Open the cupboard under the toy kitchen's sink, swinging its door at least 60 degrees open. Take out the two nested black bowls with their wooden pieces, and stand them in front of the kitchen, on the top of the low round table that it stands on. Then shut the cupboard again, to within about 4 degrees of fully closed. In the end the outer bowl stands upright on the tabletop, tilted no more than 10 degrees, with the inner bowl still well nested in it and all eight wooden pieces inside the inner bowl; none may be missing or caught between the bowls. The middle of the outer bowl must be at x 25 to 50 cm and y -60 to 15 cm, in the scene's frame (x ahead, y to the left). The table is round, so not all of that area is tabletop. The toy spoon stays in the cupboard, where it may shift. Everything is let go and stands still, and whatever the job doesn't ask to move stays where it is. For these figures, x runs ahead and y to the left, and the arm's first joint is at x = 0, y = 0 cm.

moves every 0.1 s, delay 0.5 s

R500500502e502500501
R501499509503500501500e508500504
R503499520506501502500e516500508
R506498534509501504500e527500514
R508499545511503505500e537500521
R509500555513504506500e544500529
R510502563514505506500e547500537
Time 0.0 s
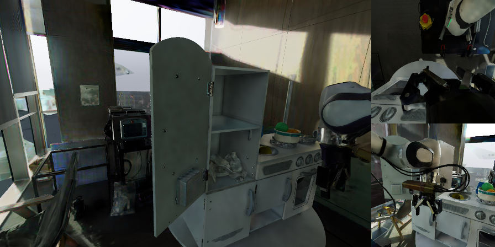C513 R621586363507599489410501457089e630495254

R511506568514506506500e547501543
R512512571514507507500e546502549
R512517572513508507500e543503553
R513523570512508506500e539504556
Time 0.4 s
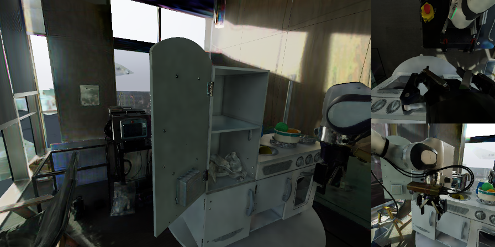C513 R622586371502600498409501457089e637495257

R513527566511508505500e533505557
R513531561510507504500e527506556
R513532555509507503500e521506553
R513532549508506501500e516506549
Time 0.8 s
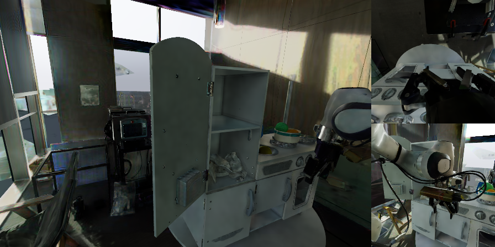C513 R626589390495599513408500462089e650496267

R512529542507505500500e511505544
R510525535506505500500e506504538
R509519528505504499500e503502530
R508512521504503499500e500500522
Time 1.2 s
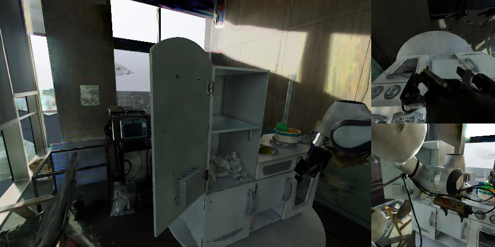C513 R629596406490597524406498467089e660498280

R506505515503502498500e498499514
R505501511502502498500
R505499508502502498500
R504499507
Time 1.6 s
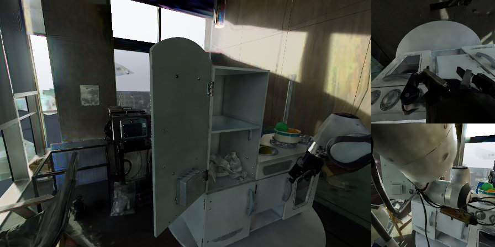C513 R631606417488594531404498471089e666501292

R504499507
R504499506
R504500505
R503500504
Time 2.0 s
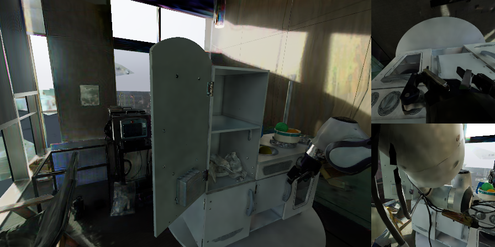C513 R632610420488594533404498471089e667501296

R501500502
hold
hold
hold
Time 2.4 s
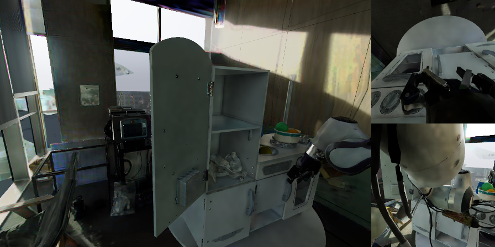C513 R633609421489593534404499472089e666501297

hold
hold
R499503501500500500492
R499507503500500500492
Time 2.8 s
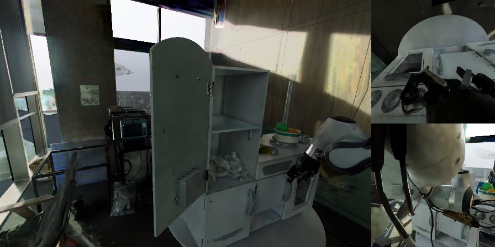C513 R633609422490593535404500473089e666501298

R497515507499500500475
R496521510499499500481
R495525513500499500465
R495526515500499499475
R497522513500500499477
R498517511500500499487
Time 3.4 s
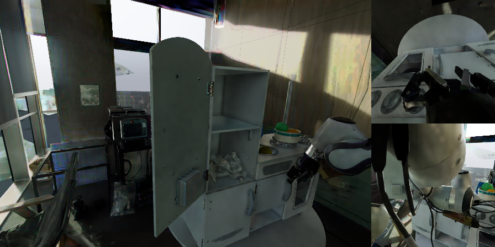C513 R633610422490593535404500473079e666501299

R500509507500500499460
R501504504500501499464
R502501502500501499467
R502501500500501499477
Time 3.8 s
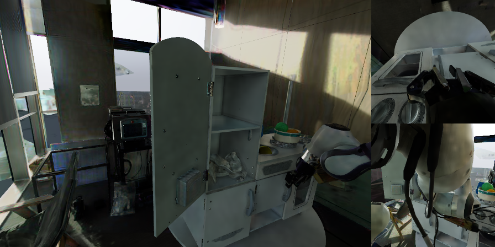C513 R632618425489593534404499472045e666502306

R499501499500500500485
R499501499500500500485
R499501499500500500485
hold
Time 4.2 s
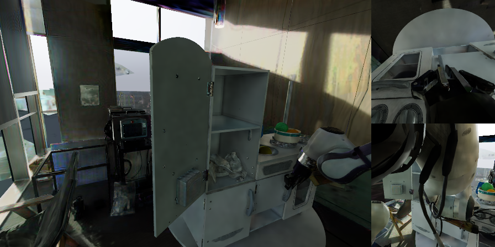C513 R631621428489593535404499472019e665502311

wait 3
R500501495499502500490
R501501492499504500490
R503501481499510500490
R505501471499515500490
R505501458497521500490
R505502449496525500490
R502502459496520500490
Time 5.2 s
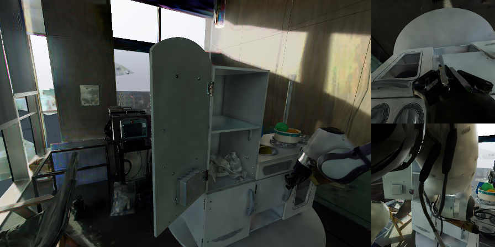C513 R632621428490593535404500472015e664501311

R499502457495520499490
R497502455493521499490
R496501463494517499490
R493502459493519499490
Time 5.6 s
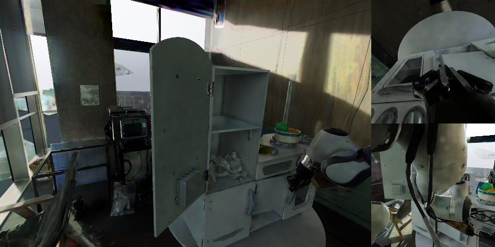C513 R633621422494593535401500485015e659497308

R490502455491521499490
R490501462492517499490
R486501458492519500490
R482501452491521500490
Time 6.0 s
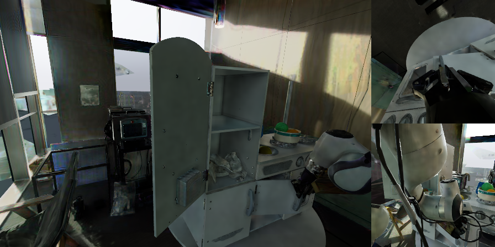C513 R634621410502595533400500506015e650491301

R476501446490525500490
R471501442489527501490
R465501441489527501490
R461501442490526501490
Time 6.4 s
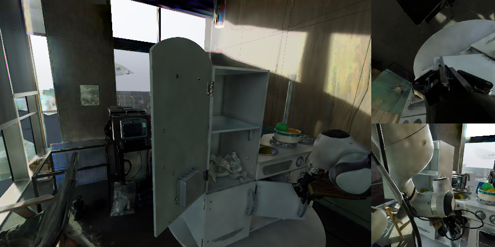C513 R633621403509596527402503522015e646489297

R466501455492517501490
R462501457493516501490
R457500457494517501490e508504491
R461500463495513501490e508504493
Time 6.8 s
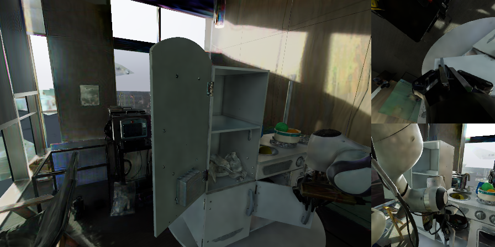C513 R630622391517597516412507547016e645489291

R455500463495514501490
R450500464495516502490
R455500470496512502490
R451500472497513502490
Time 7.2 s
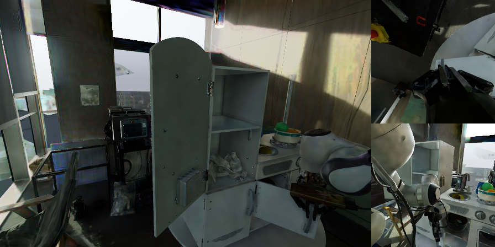C513 R624622381520598506426511567018e646489287

R447499474498516503490
R454499480498512503490
R453499484498512503490
R456499488499512503490
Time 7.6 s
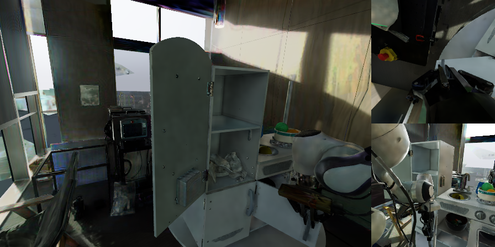C513 R616622372522598499442514580019e646490287

R458499491499512503490
R468499495499507503490
R473499498499506502490e491496513
R477499499499505502490
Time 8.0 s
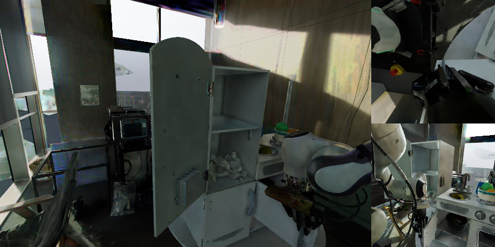C513 R605622366522597493458516589020e645489289

R478499500498505502490
R481498501498505503490
R483498501498504503490
R486498502498503503490
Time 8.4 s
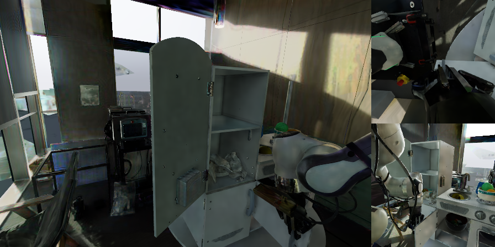C513 R595622362520598491470515594020e643488292

R486498502498502503490
R486498502498502502490
R486498502498502502490
R488498502498501502514
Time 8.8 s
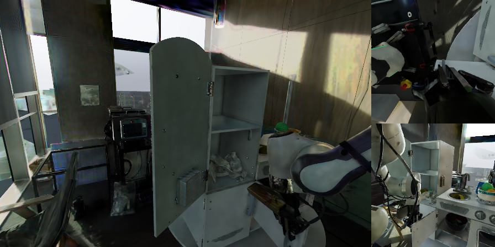C513 R590622361519598490478514596020e641487294

R491498502499499502512
R493498503499498502512
R495497502498497502505
R496495501498497502500
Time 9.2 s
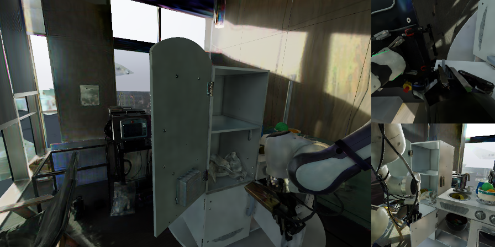C513 R588622361518598489483515597020e640487296

R495493501498497503500
R496493501499497502500
R498494500
R500495500
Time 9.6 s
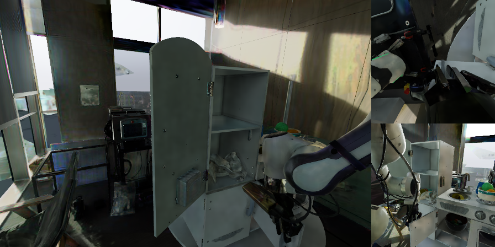C513 R586623361518598488485514598032e638486297

R501495500
R502496500
R503497499
R503499498
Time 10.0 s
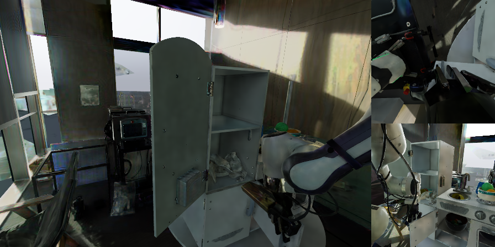C513 R585623361517598487484515598032e637486298

R503500497
R501501497
R501501498
R500502498
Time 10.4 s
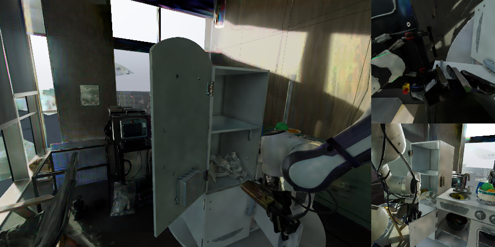C513 R584622362516598488482515597032e637486297

R500502498
R500502498
R500502498
R500502499
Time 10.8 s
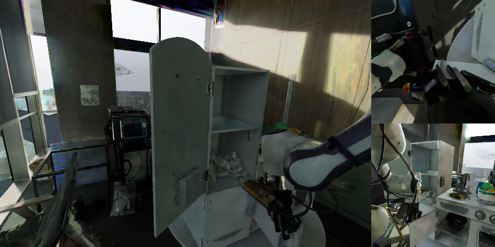C513 R585621362517598488482515597032e638486297

hold
hold
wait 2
R497495500500496500500
R494489500499491499500
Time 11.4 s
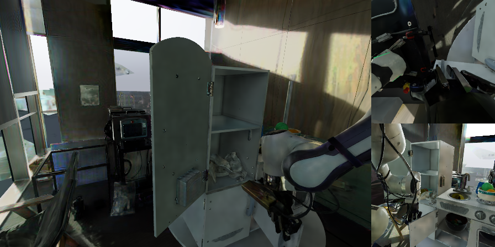C513 R585622361517598487482516597032e638486297

R488475499498483497505
R483461498497478495505
R482450501496474494508
R484445503496473494500
R490445506496473494505
R496447507496473494500
R504455510496472494500
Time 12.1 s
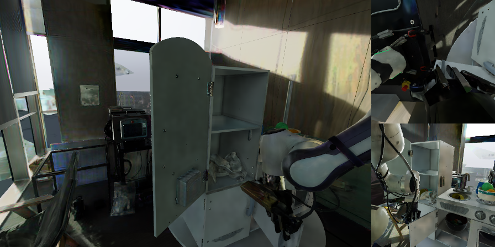C513 R584619360519597488474517595034e639487296

R511462514496472493500
R518471517497471492505
R523476519498471492505
R524480520498471492506
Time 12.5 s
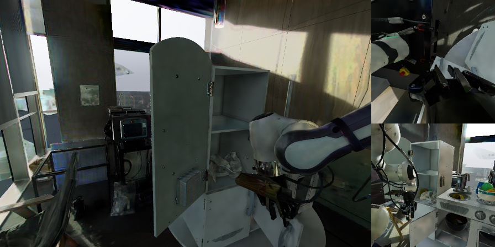C513 R580605361527596491451522584041e642488295

R524482521498471492500
R523486522498472492500
R522490523498472493500
R521495523498472493505
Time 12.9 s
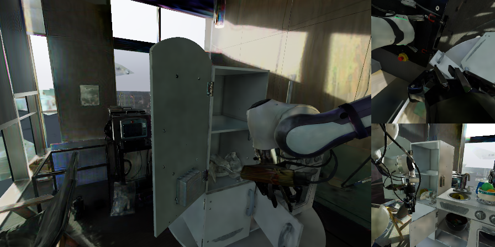C513 R583596364534594496431528567045e646489293

R520499522498471493505
R519502521498471492507
R517503521499471493500
R516504522499471494505
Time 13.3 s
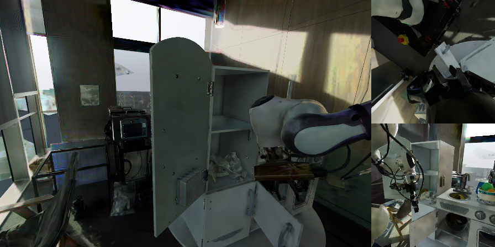C513 R590591369541591505418534545049e649490292

R514505523499470494500
R514506524499470495500
R514507524500470495500
R515511526500471495505
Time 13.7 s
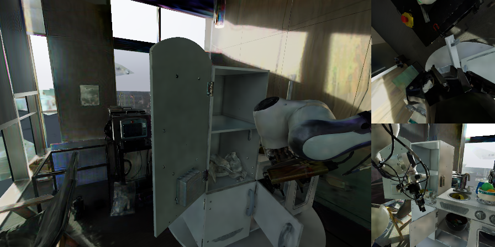C513 R597590375545588515412542521056e652492291

R516514528500471495505
R516519530500471495507e521515497
R516522532500470495500e519513499
R516525533501470495500
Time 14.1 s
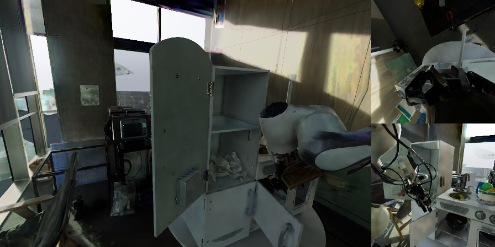C513 R602591382546585527413549496059e656494290

R515525533501470494500
R516525533501471494505
R516525533501471494505
R513526531501471493506
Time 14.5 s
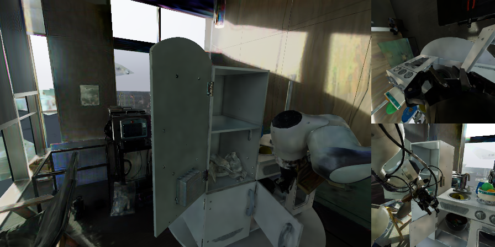C513 R607595390542582539420554473066e661497288

R510527529501471493500
R501528524502471492500
R495528521502471492500
R488528520502472491506
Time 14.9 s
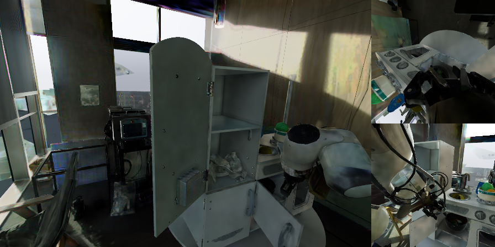C513 R612601398535579550432558455068e664500288

R484528520503472491506e485490542
R483527520503472491507
R485525520503474492500
R490520518503480494500
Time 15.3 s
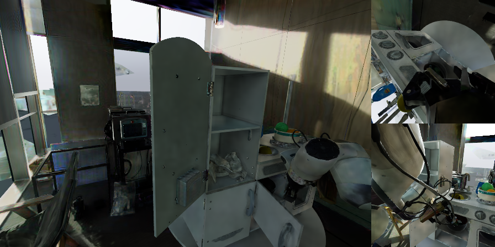C513 R615609406521576561453563438074e666501290

R492516516503483495500
R494513515503485496500
R495512513502487496500
R496510512502488497500e498503520
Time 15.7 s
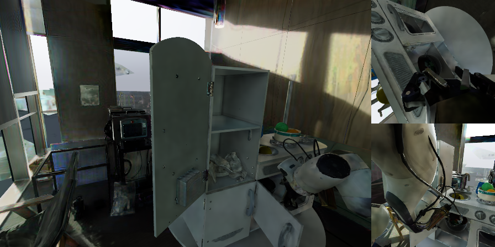C513 R610616408510574567472566431080e666501297

R496509512502489497500
R496509511502488497505
R496509511503486497505
R497507510502488497500
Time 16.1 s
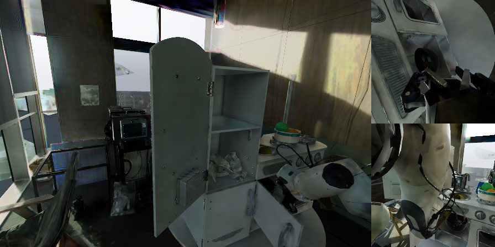C513 R607621411500572570489569429083e667502304

R499504510502491498500
R500502509501494498500e510511505
R501501508501496499500e509509504
R501502507501497499500
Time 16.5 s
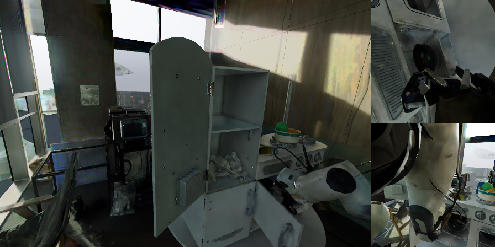C513 R605624412494571570499571429086e668504308

R502502507
R502501507
R500500505
R499500503
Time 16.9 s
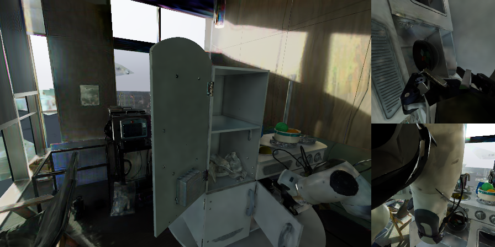C513 R604625413490570571505571430088e669505310

hold
hold
hold
hold
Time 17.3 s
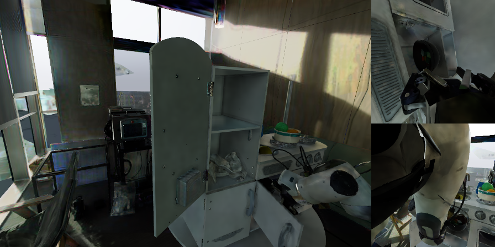C513 R605626414489570571507572431088e670507310

hold
hold
hold
hold
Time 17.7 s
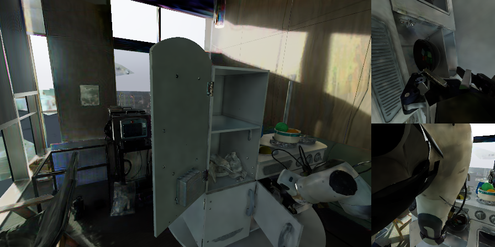C513 R604626415489569571507572431088e671507311

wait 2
R502503502
R502505505
R502511513
R501516521e514523522
R498519527e518530527
R496519528
R495515523
R494513520499500500487
R495511519498500500487e512524517
R496510518497501499489e509521515
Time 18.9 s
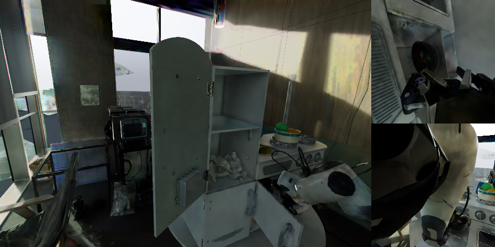C513 R606629417489570570508571430088e671509314

R496508516494501499486
R496508514492501499487
R496506511493501499489
R496503508494500499500
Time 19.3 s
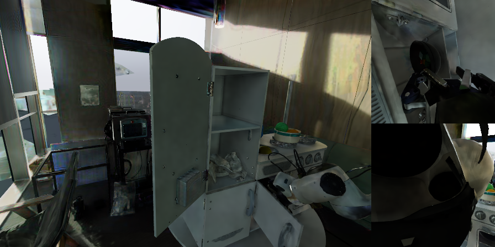C513 R605633422488570570508571430086e674514320

R497502504494500499500
R499500501495500499489
R501498499497500499489
R502496498498500498474
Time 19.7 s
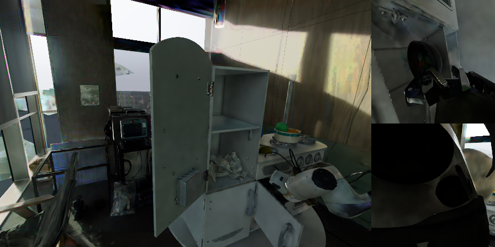C513 R605636426489574567508568427063e675518324

R502495496499501498483
R502494496499501498466
R501494496499501499476
R501495495499501499469
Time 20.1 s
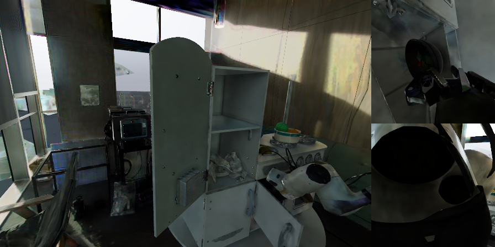C513 R604637428489577563507564423059e674518327

R501495495499501499479
R502495496499501499487
R502495496499501499493
R502495496499501499493
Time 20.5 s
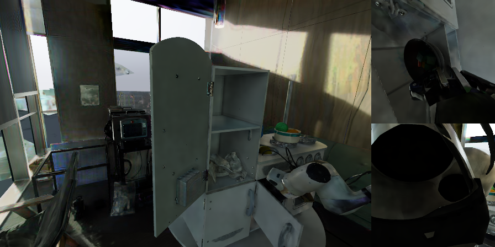C513 R604636428489577563508564423031e673517327

R501495496499501499493
R501495497
R500496499
R500497500
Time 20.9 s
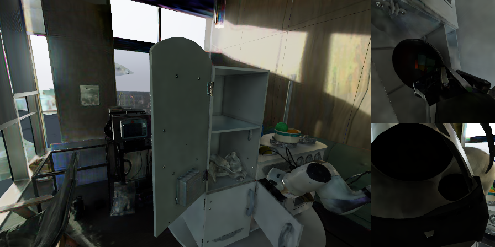C513 R604636428489577562508563423007e673517327

hold
hold
hold
hold
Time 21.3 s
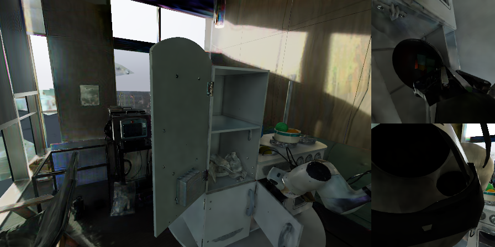C513 R604636427490578562507562422007e672515326

hold
hold
hold
hold
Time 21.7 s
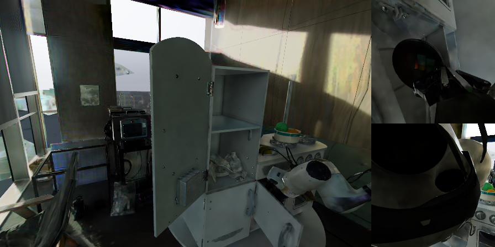C513 R605635427490578562508562422007e671514326

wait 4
R500501496499501500493
R501501492498502499493
R504501480494506499493
R507500468491509498493
R511497458487513496493
R515495451485516495493
R518495450485520494493
R519496450487523494493
R522499455489525494493
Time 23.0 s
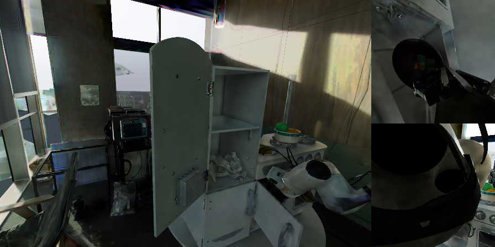C513 R604635424490580559504560420007e670513325

R525502460491527495493
R529506467493529496493
R531508472494530497493
R531508476495531497493
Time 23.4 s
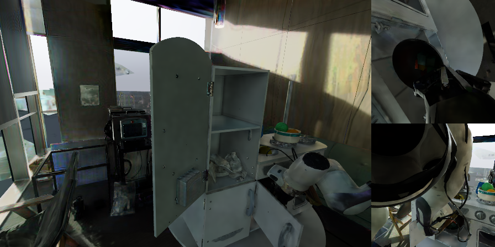C513 R604634413496588548489547412007e664504319

R529507478495531498493
R530513482496530499493
R531520486496529499493
R532530494496524499493
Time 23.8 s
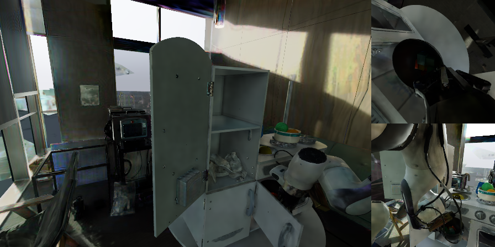C513 R609633402507592538468538413007e654495313

R532538501496520499493
R530540509497517499493
R526542516498514499493
R522546517499513500493
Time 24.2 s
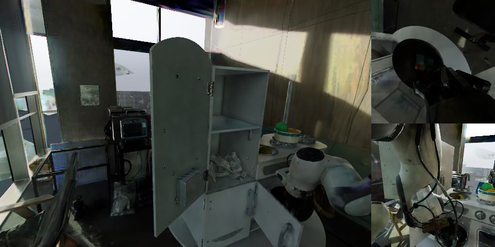C513 R615635396515594529444533424007e651494312

R520549517499512501493
R514553515500511501493
R510555514500510500493
R506552513501508499493
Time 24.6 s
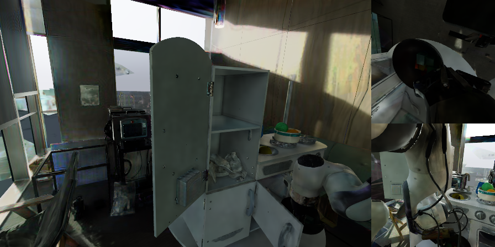C513 R624645394519596521430528434007e655497318

R504547512501507499493
R504540512501506498493
R506534511502505497493
R507528511502504496493
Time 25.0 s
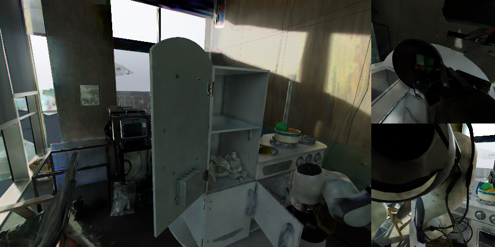C513 R629657396519597517424525441007e665508325

R508519510502504496493
R508516508502503496493
R509513508502503495493
R510513507502502495493
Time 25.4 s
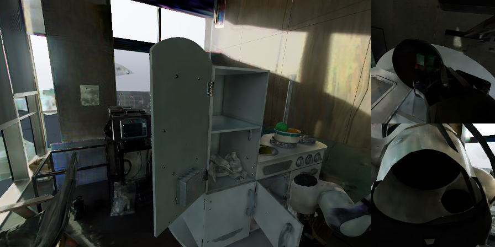C513 R629669397517597515420523444007e672520332

R509513506502502495493
R509512506502502495493
R509512506502502495493
R509511506502502494493
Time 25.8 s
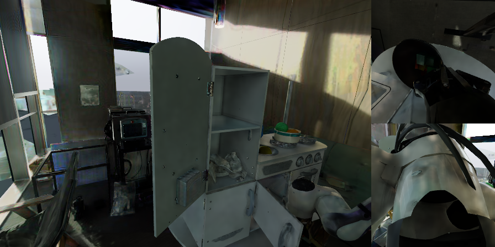C513 R628675398516598515419521446007e675527335

R510509506502502494518
R510506506503502495518
R510505505503502495518
R510504504502502495509
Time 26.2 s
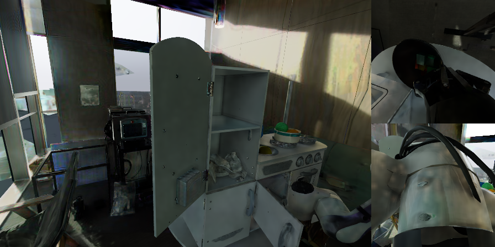C513 R628678398516598514419521446007e676530336

R510505503502502495500
R510505502501502495500
R508504502501501496500
R505502502501501497500
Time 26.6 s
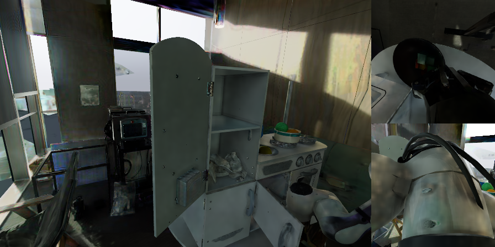C513 R628679399516598515419522446020e676531337

R503501502
R503500501
R503500500
R502499499
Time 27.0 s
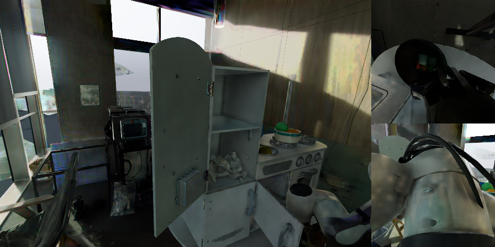C513 R630680399519597515419524447025e676531337

R501498499
R501498499
R501498499
R501498499
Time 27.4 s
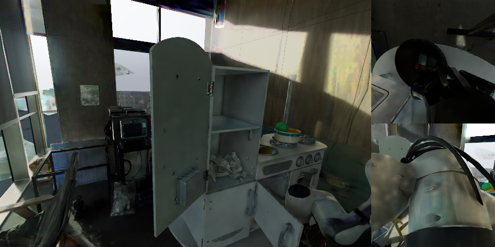C513 R630681400521596516419526448025e675532339

R501498499
R501498499
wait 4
R499499499
R498499498
R498499498
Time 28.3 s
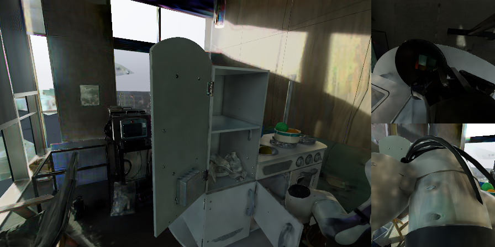C513 R631681400521596516419527448025e675531339

R497494498
R496488497
R493472495
R491458493499502501500
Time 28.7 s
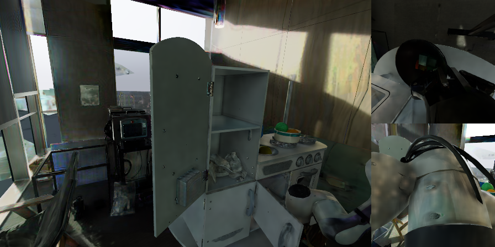C513 R631681400522596516419527448025e675531339

R493441490499506503495
R497430488499509503495
R502422486499512504490
R506419484499514504495
R506419482499515503491
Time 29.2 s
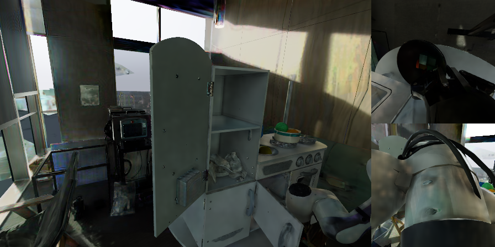C513 R631679400521596517419527448025e675530338

R506420482499516503495
R496425481500516501492
R487430482500515501500
R474434482501515500495
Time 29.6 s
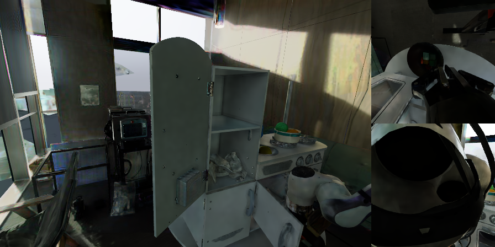C513 R628662399518597515413523457019e671516329

R464433484502515501500
R456431488504516502495
R452427489505516503500
R450426491507514501500
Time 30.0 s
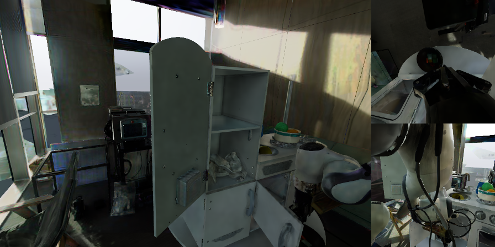C513 R628635394517598511405519476008e659497308

R451425492508513499500
R449430494511510496500
R446435496512508494500
R444451497512504493499e480489508
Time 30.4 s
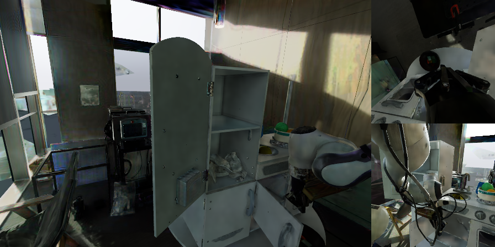C513 R618619388522597508403523489002e655493296

R444464497511502492499e471485514
R450475499509501492499
R452488500509500492499
R452497501509499491499
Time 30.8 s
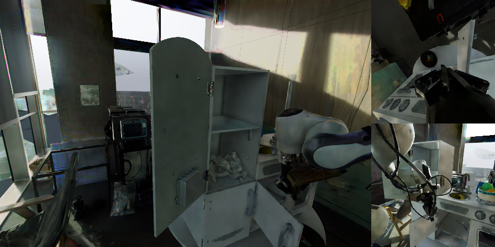C513 R605602384529595513404529501001e656494291

R460498503507499493499
R465508505508498494499
R469517508508498495499
R474517509508498497499
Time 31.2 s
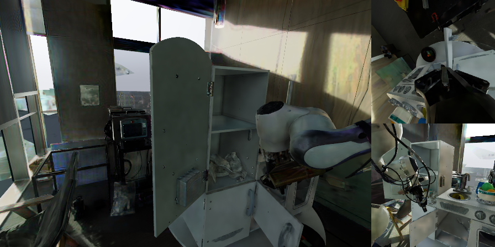C513 R590595382537590523407537505001e649491293

R485520510508497497499
R496522511507497498499
R512516512506497500499
R524510513505497502499
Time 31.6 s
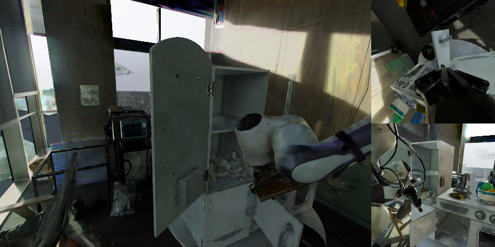C513 R582599379546584529412546506001e637486299

R527502514504498504499
R531496516504496506499
R532491517505493507499
R530489517505492507499
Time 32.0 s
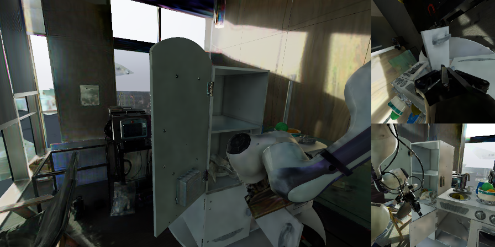C513 R580607380551579534415552506001e626484302

R529488521505490507499
R527488526506488507499
R523488528505488506499
R521488534506487506499
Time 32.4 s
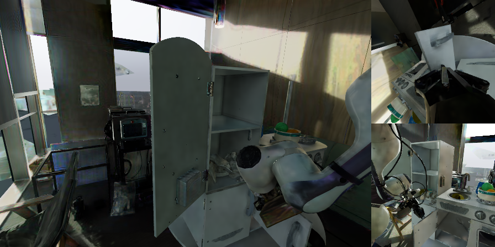C513 R592613383553576538417556505001e627484302

R519487539506486506499e527508487
R516487540506487505499
R512487545506487504499
R508485551507487504499
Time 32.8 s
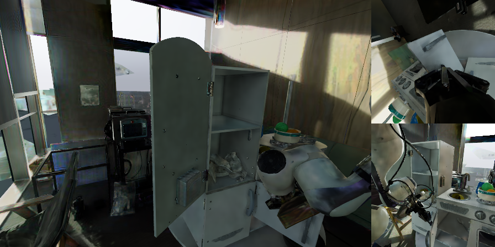C513 R604614389549574546416555501001e635485298

R505485553507488503499
R503485553507490503499
R500486550507492503499
R497487546506494503499
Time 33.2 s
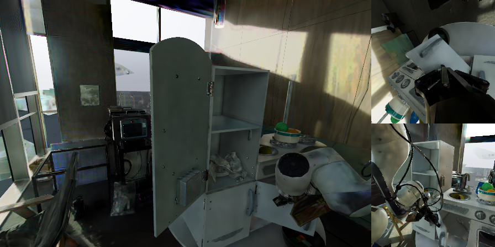C513 R611615397541573555415553494001e638486296

R495487539506495502499
R492486536506496502499
R490486533505497502499
R490486531505497503499
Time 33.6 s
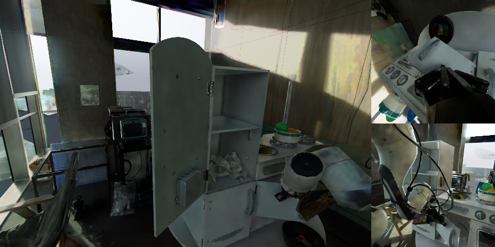C513 R615615406533572562415551485001e638486299

R490485531505497503499
R491484529505497503499
R491484528505498502499
R491484528505498502499
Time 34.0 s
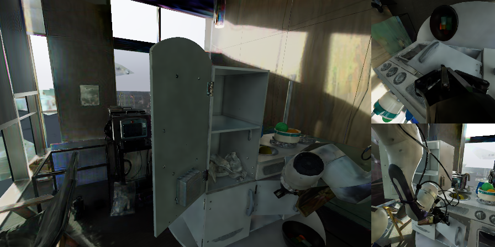C513 R616616412530571564416551483001e633485303

R491484526505498503499
R491484523505499503499
R492484521504499503499
R491483519504499503499
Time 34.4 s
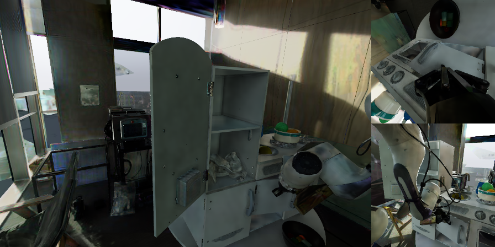C513 R615616416528570565416551481001e629485307

R491483518504499503499
R492483518504499503499
R493485516504499502499
R495489511503500502499
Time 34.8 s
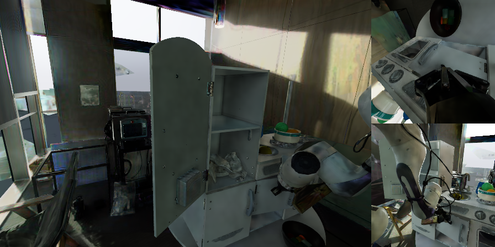C513 R615616418528570566417552481001e626485309

R497494505
R498497500
R498497500
R498497500
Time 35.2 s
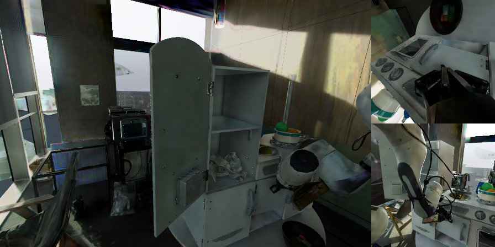C513 R614614421527569567416551481001e626485309

R498497500
R498497500
R498497500
R499498500
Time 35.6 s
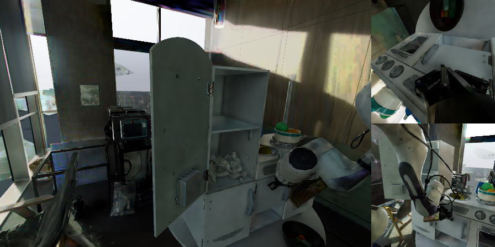C513 R613613422526568568415550482001e626485309

R499498500
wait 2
R504497496500499499514
R508495492500499499511
R517489482500499499540
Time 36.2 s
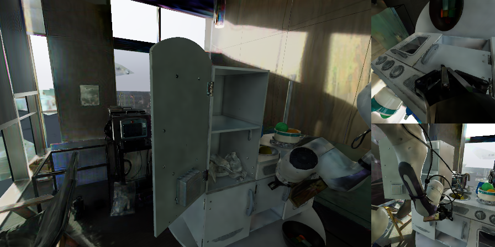C513 R613612422526568569415550482001e627485309

R523486473500499499532
R526488469499499499531
R528491464498500499540
R525493464498500499540
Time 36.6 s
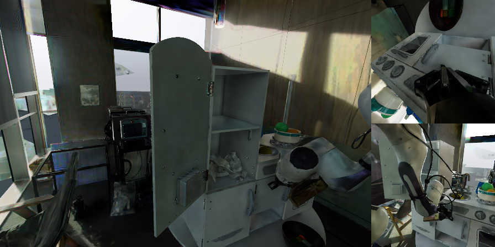C513 R613612422525568569415549483003e627485309

R522495467498500498536
R519498470498500498527
R517500474497500498517
R515503477497500498508
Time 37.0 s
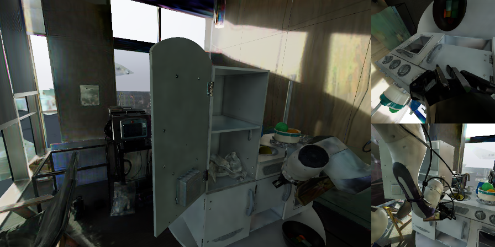C513 R617607419525567570415550483036e637486301

R513504479497501497512
R512506480497501497512
R512507480497501497511
R513507480496501498500
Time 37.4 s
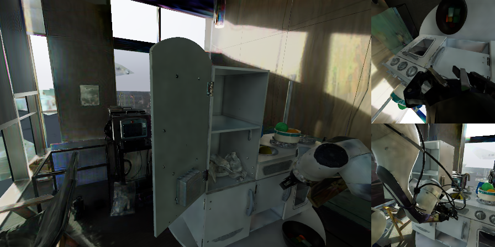C513 R622603414524567571414549483072e646489289

R512507481496501498500e494500484
R510508484496501498500e493499488
R507510485496501498500
R505512487495501498500
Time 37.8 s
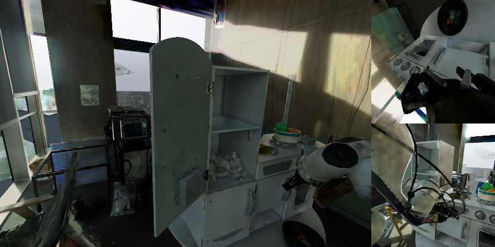C513 R624602411524566571415549483087e649491284

R504512487495500499500
R505512488495501499500
R505511489496501499500
R502508493497500499500
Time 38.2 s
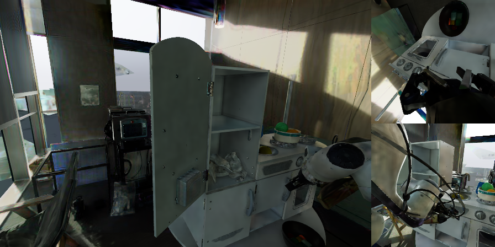C513 R626600409524565572415550484088e650492279

R500505497
R500503500
hold
hold
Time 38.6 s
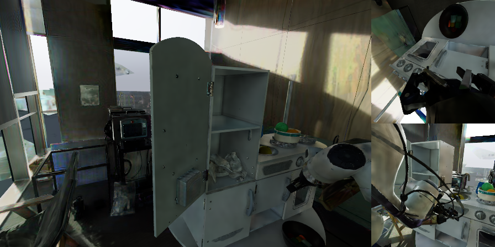C513 R627601407525567570415550483088e649492279

R500499502
R500498503
R500498503
R500498503
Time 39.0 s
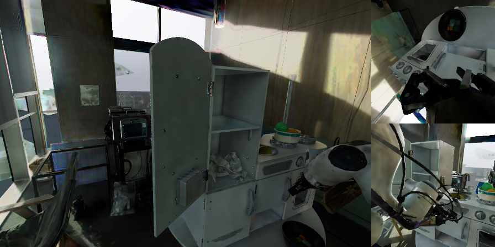C513 R627603405526568569416550482088e649492278

R500498502
R500499502
hold
hold
hold
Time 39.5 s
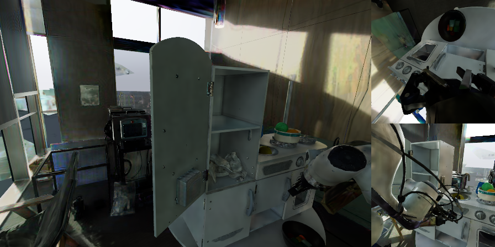C513 R627604405526568569416550481088e648492278

hold
hold
hold
hold
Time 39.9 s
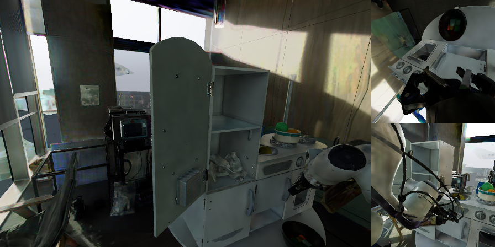C513 R627603406526568569416551482088e648492278

hold
hold
hold
hold
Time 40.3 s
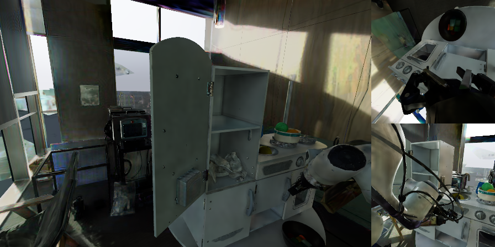C513 R627603406526568569416551482088e648492279

hold
hold
hold
hold
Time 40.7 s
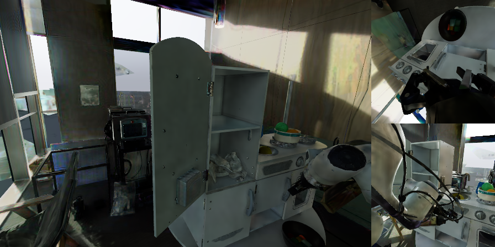C513 R627603406526568569416551481088e648492279

done
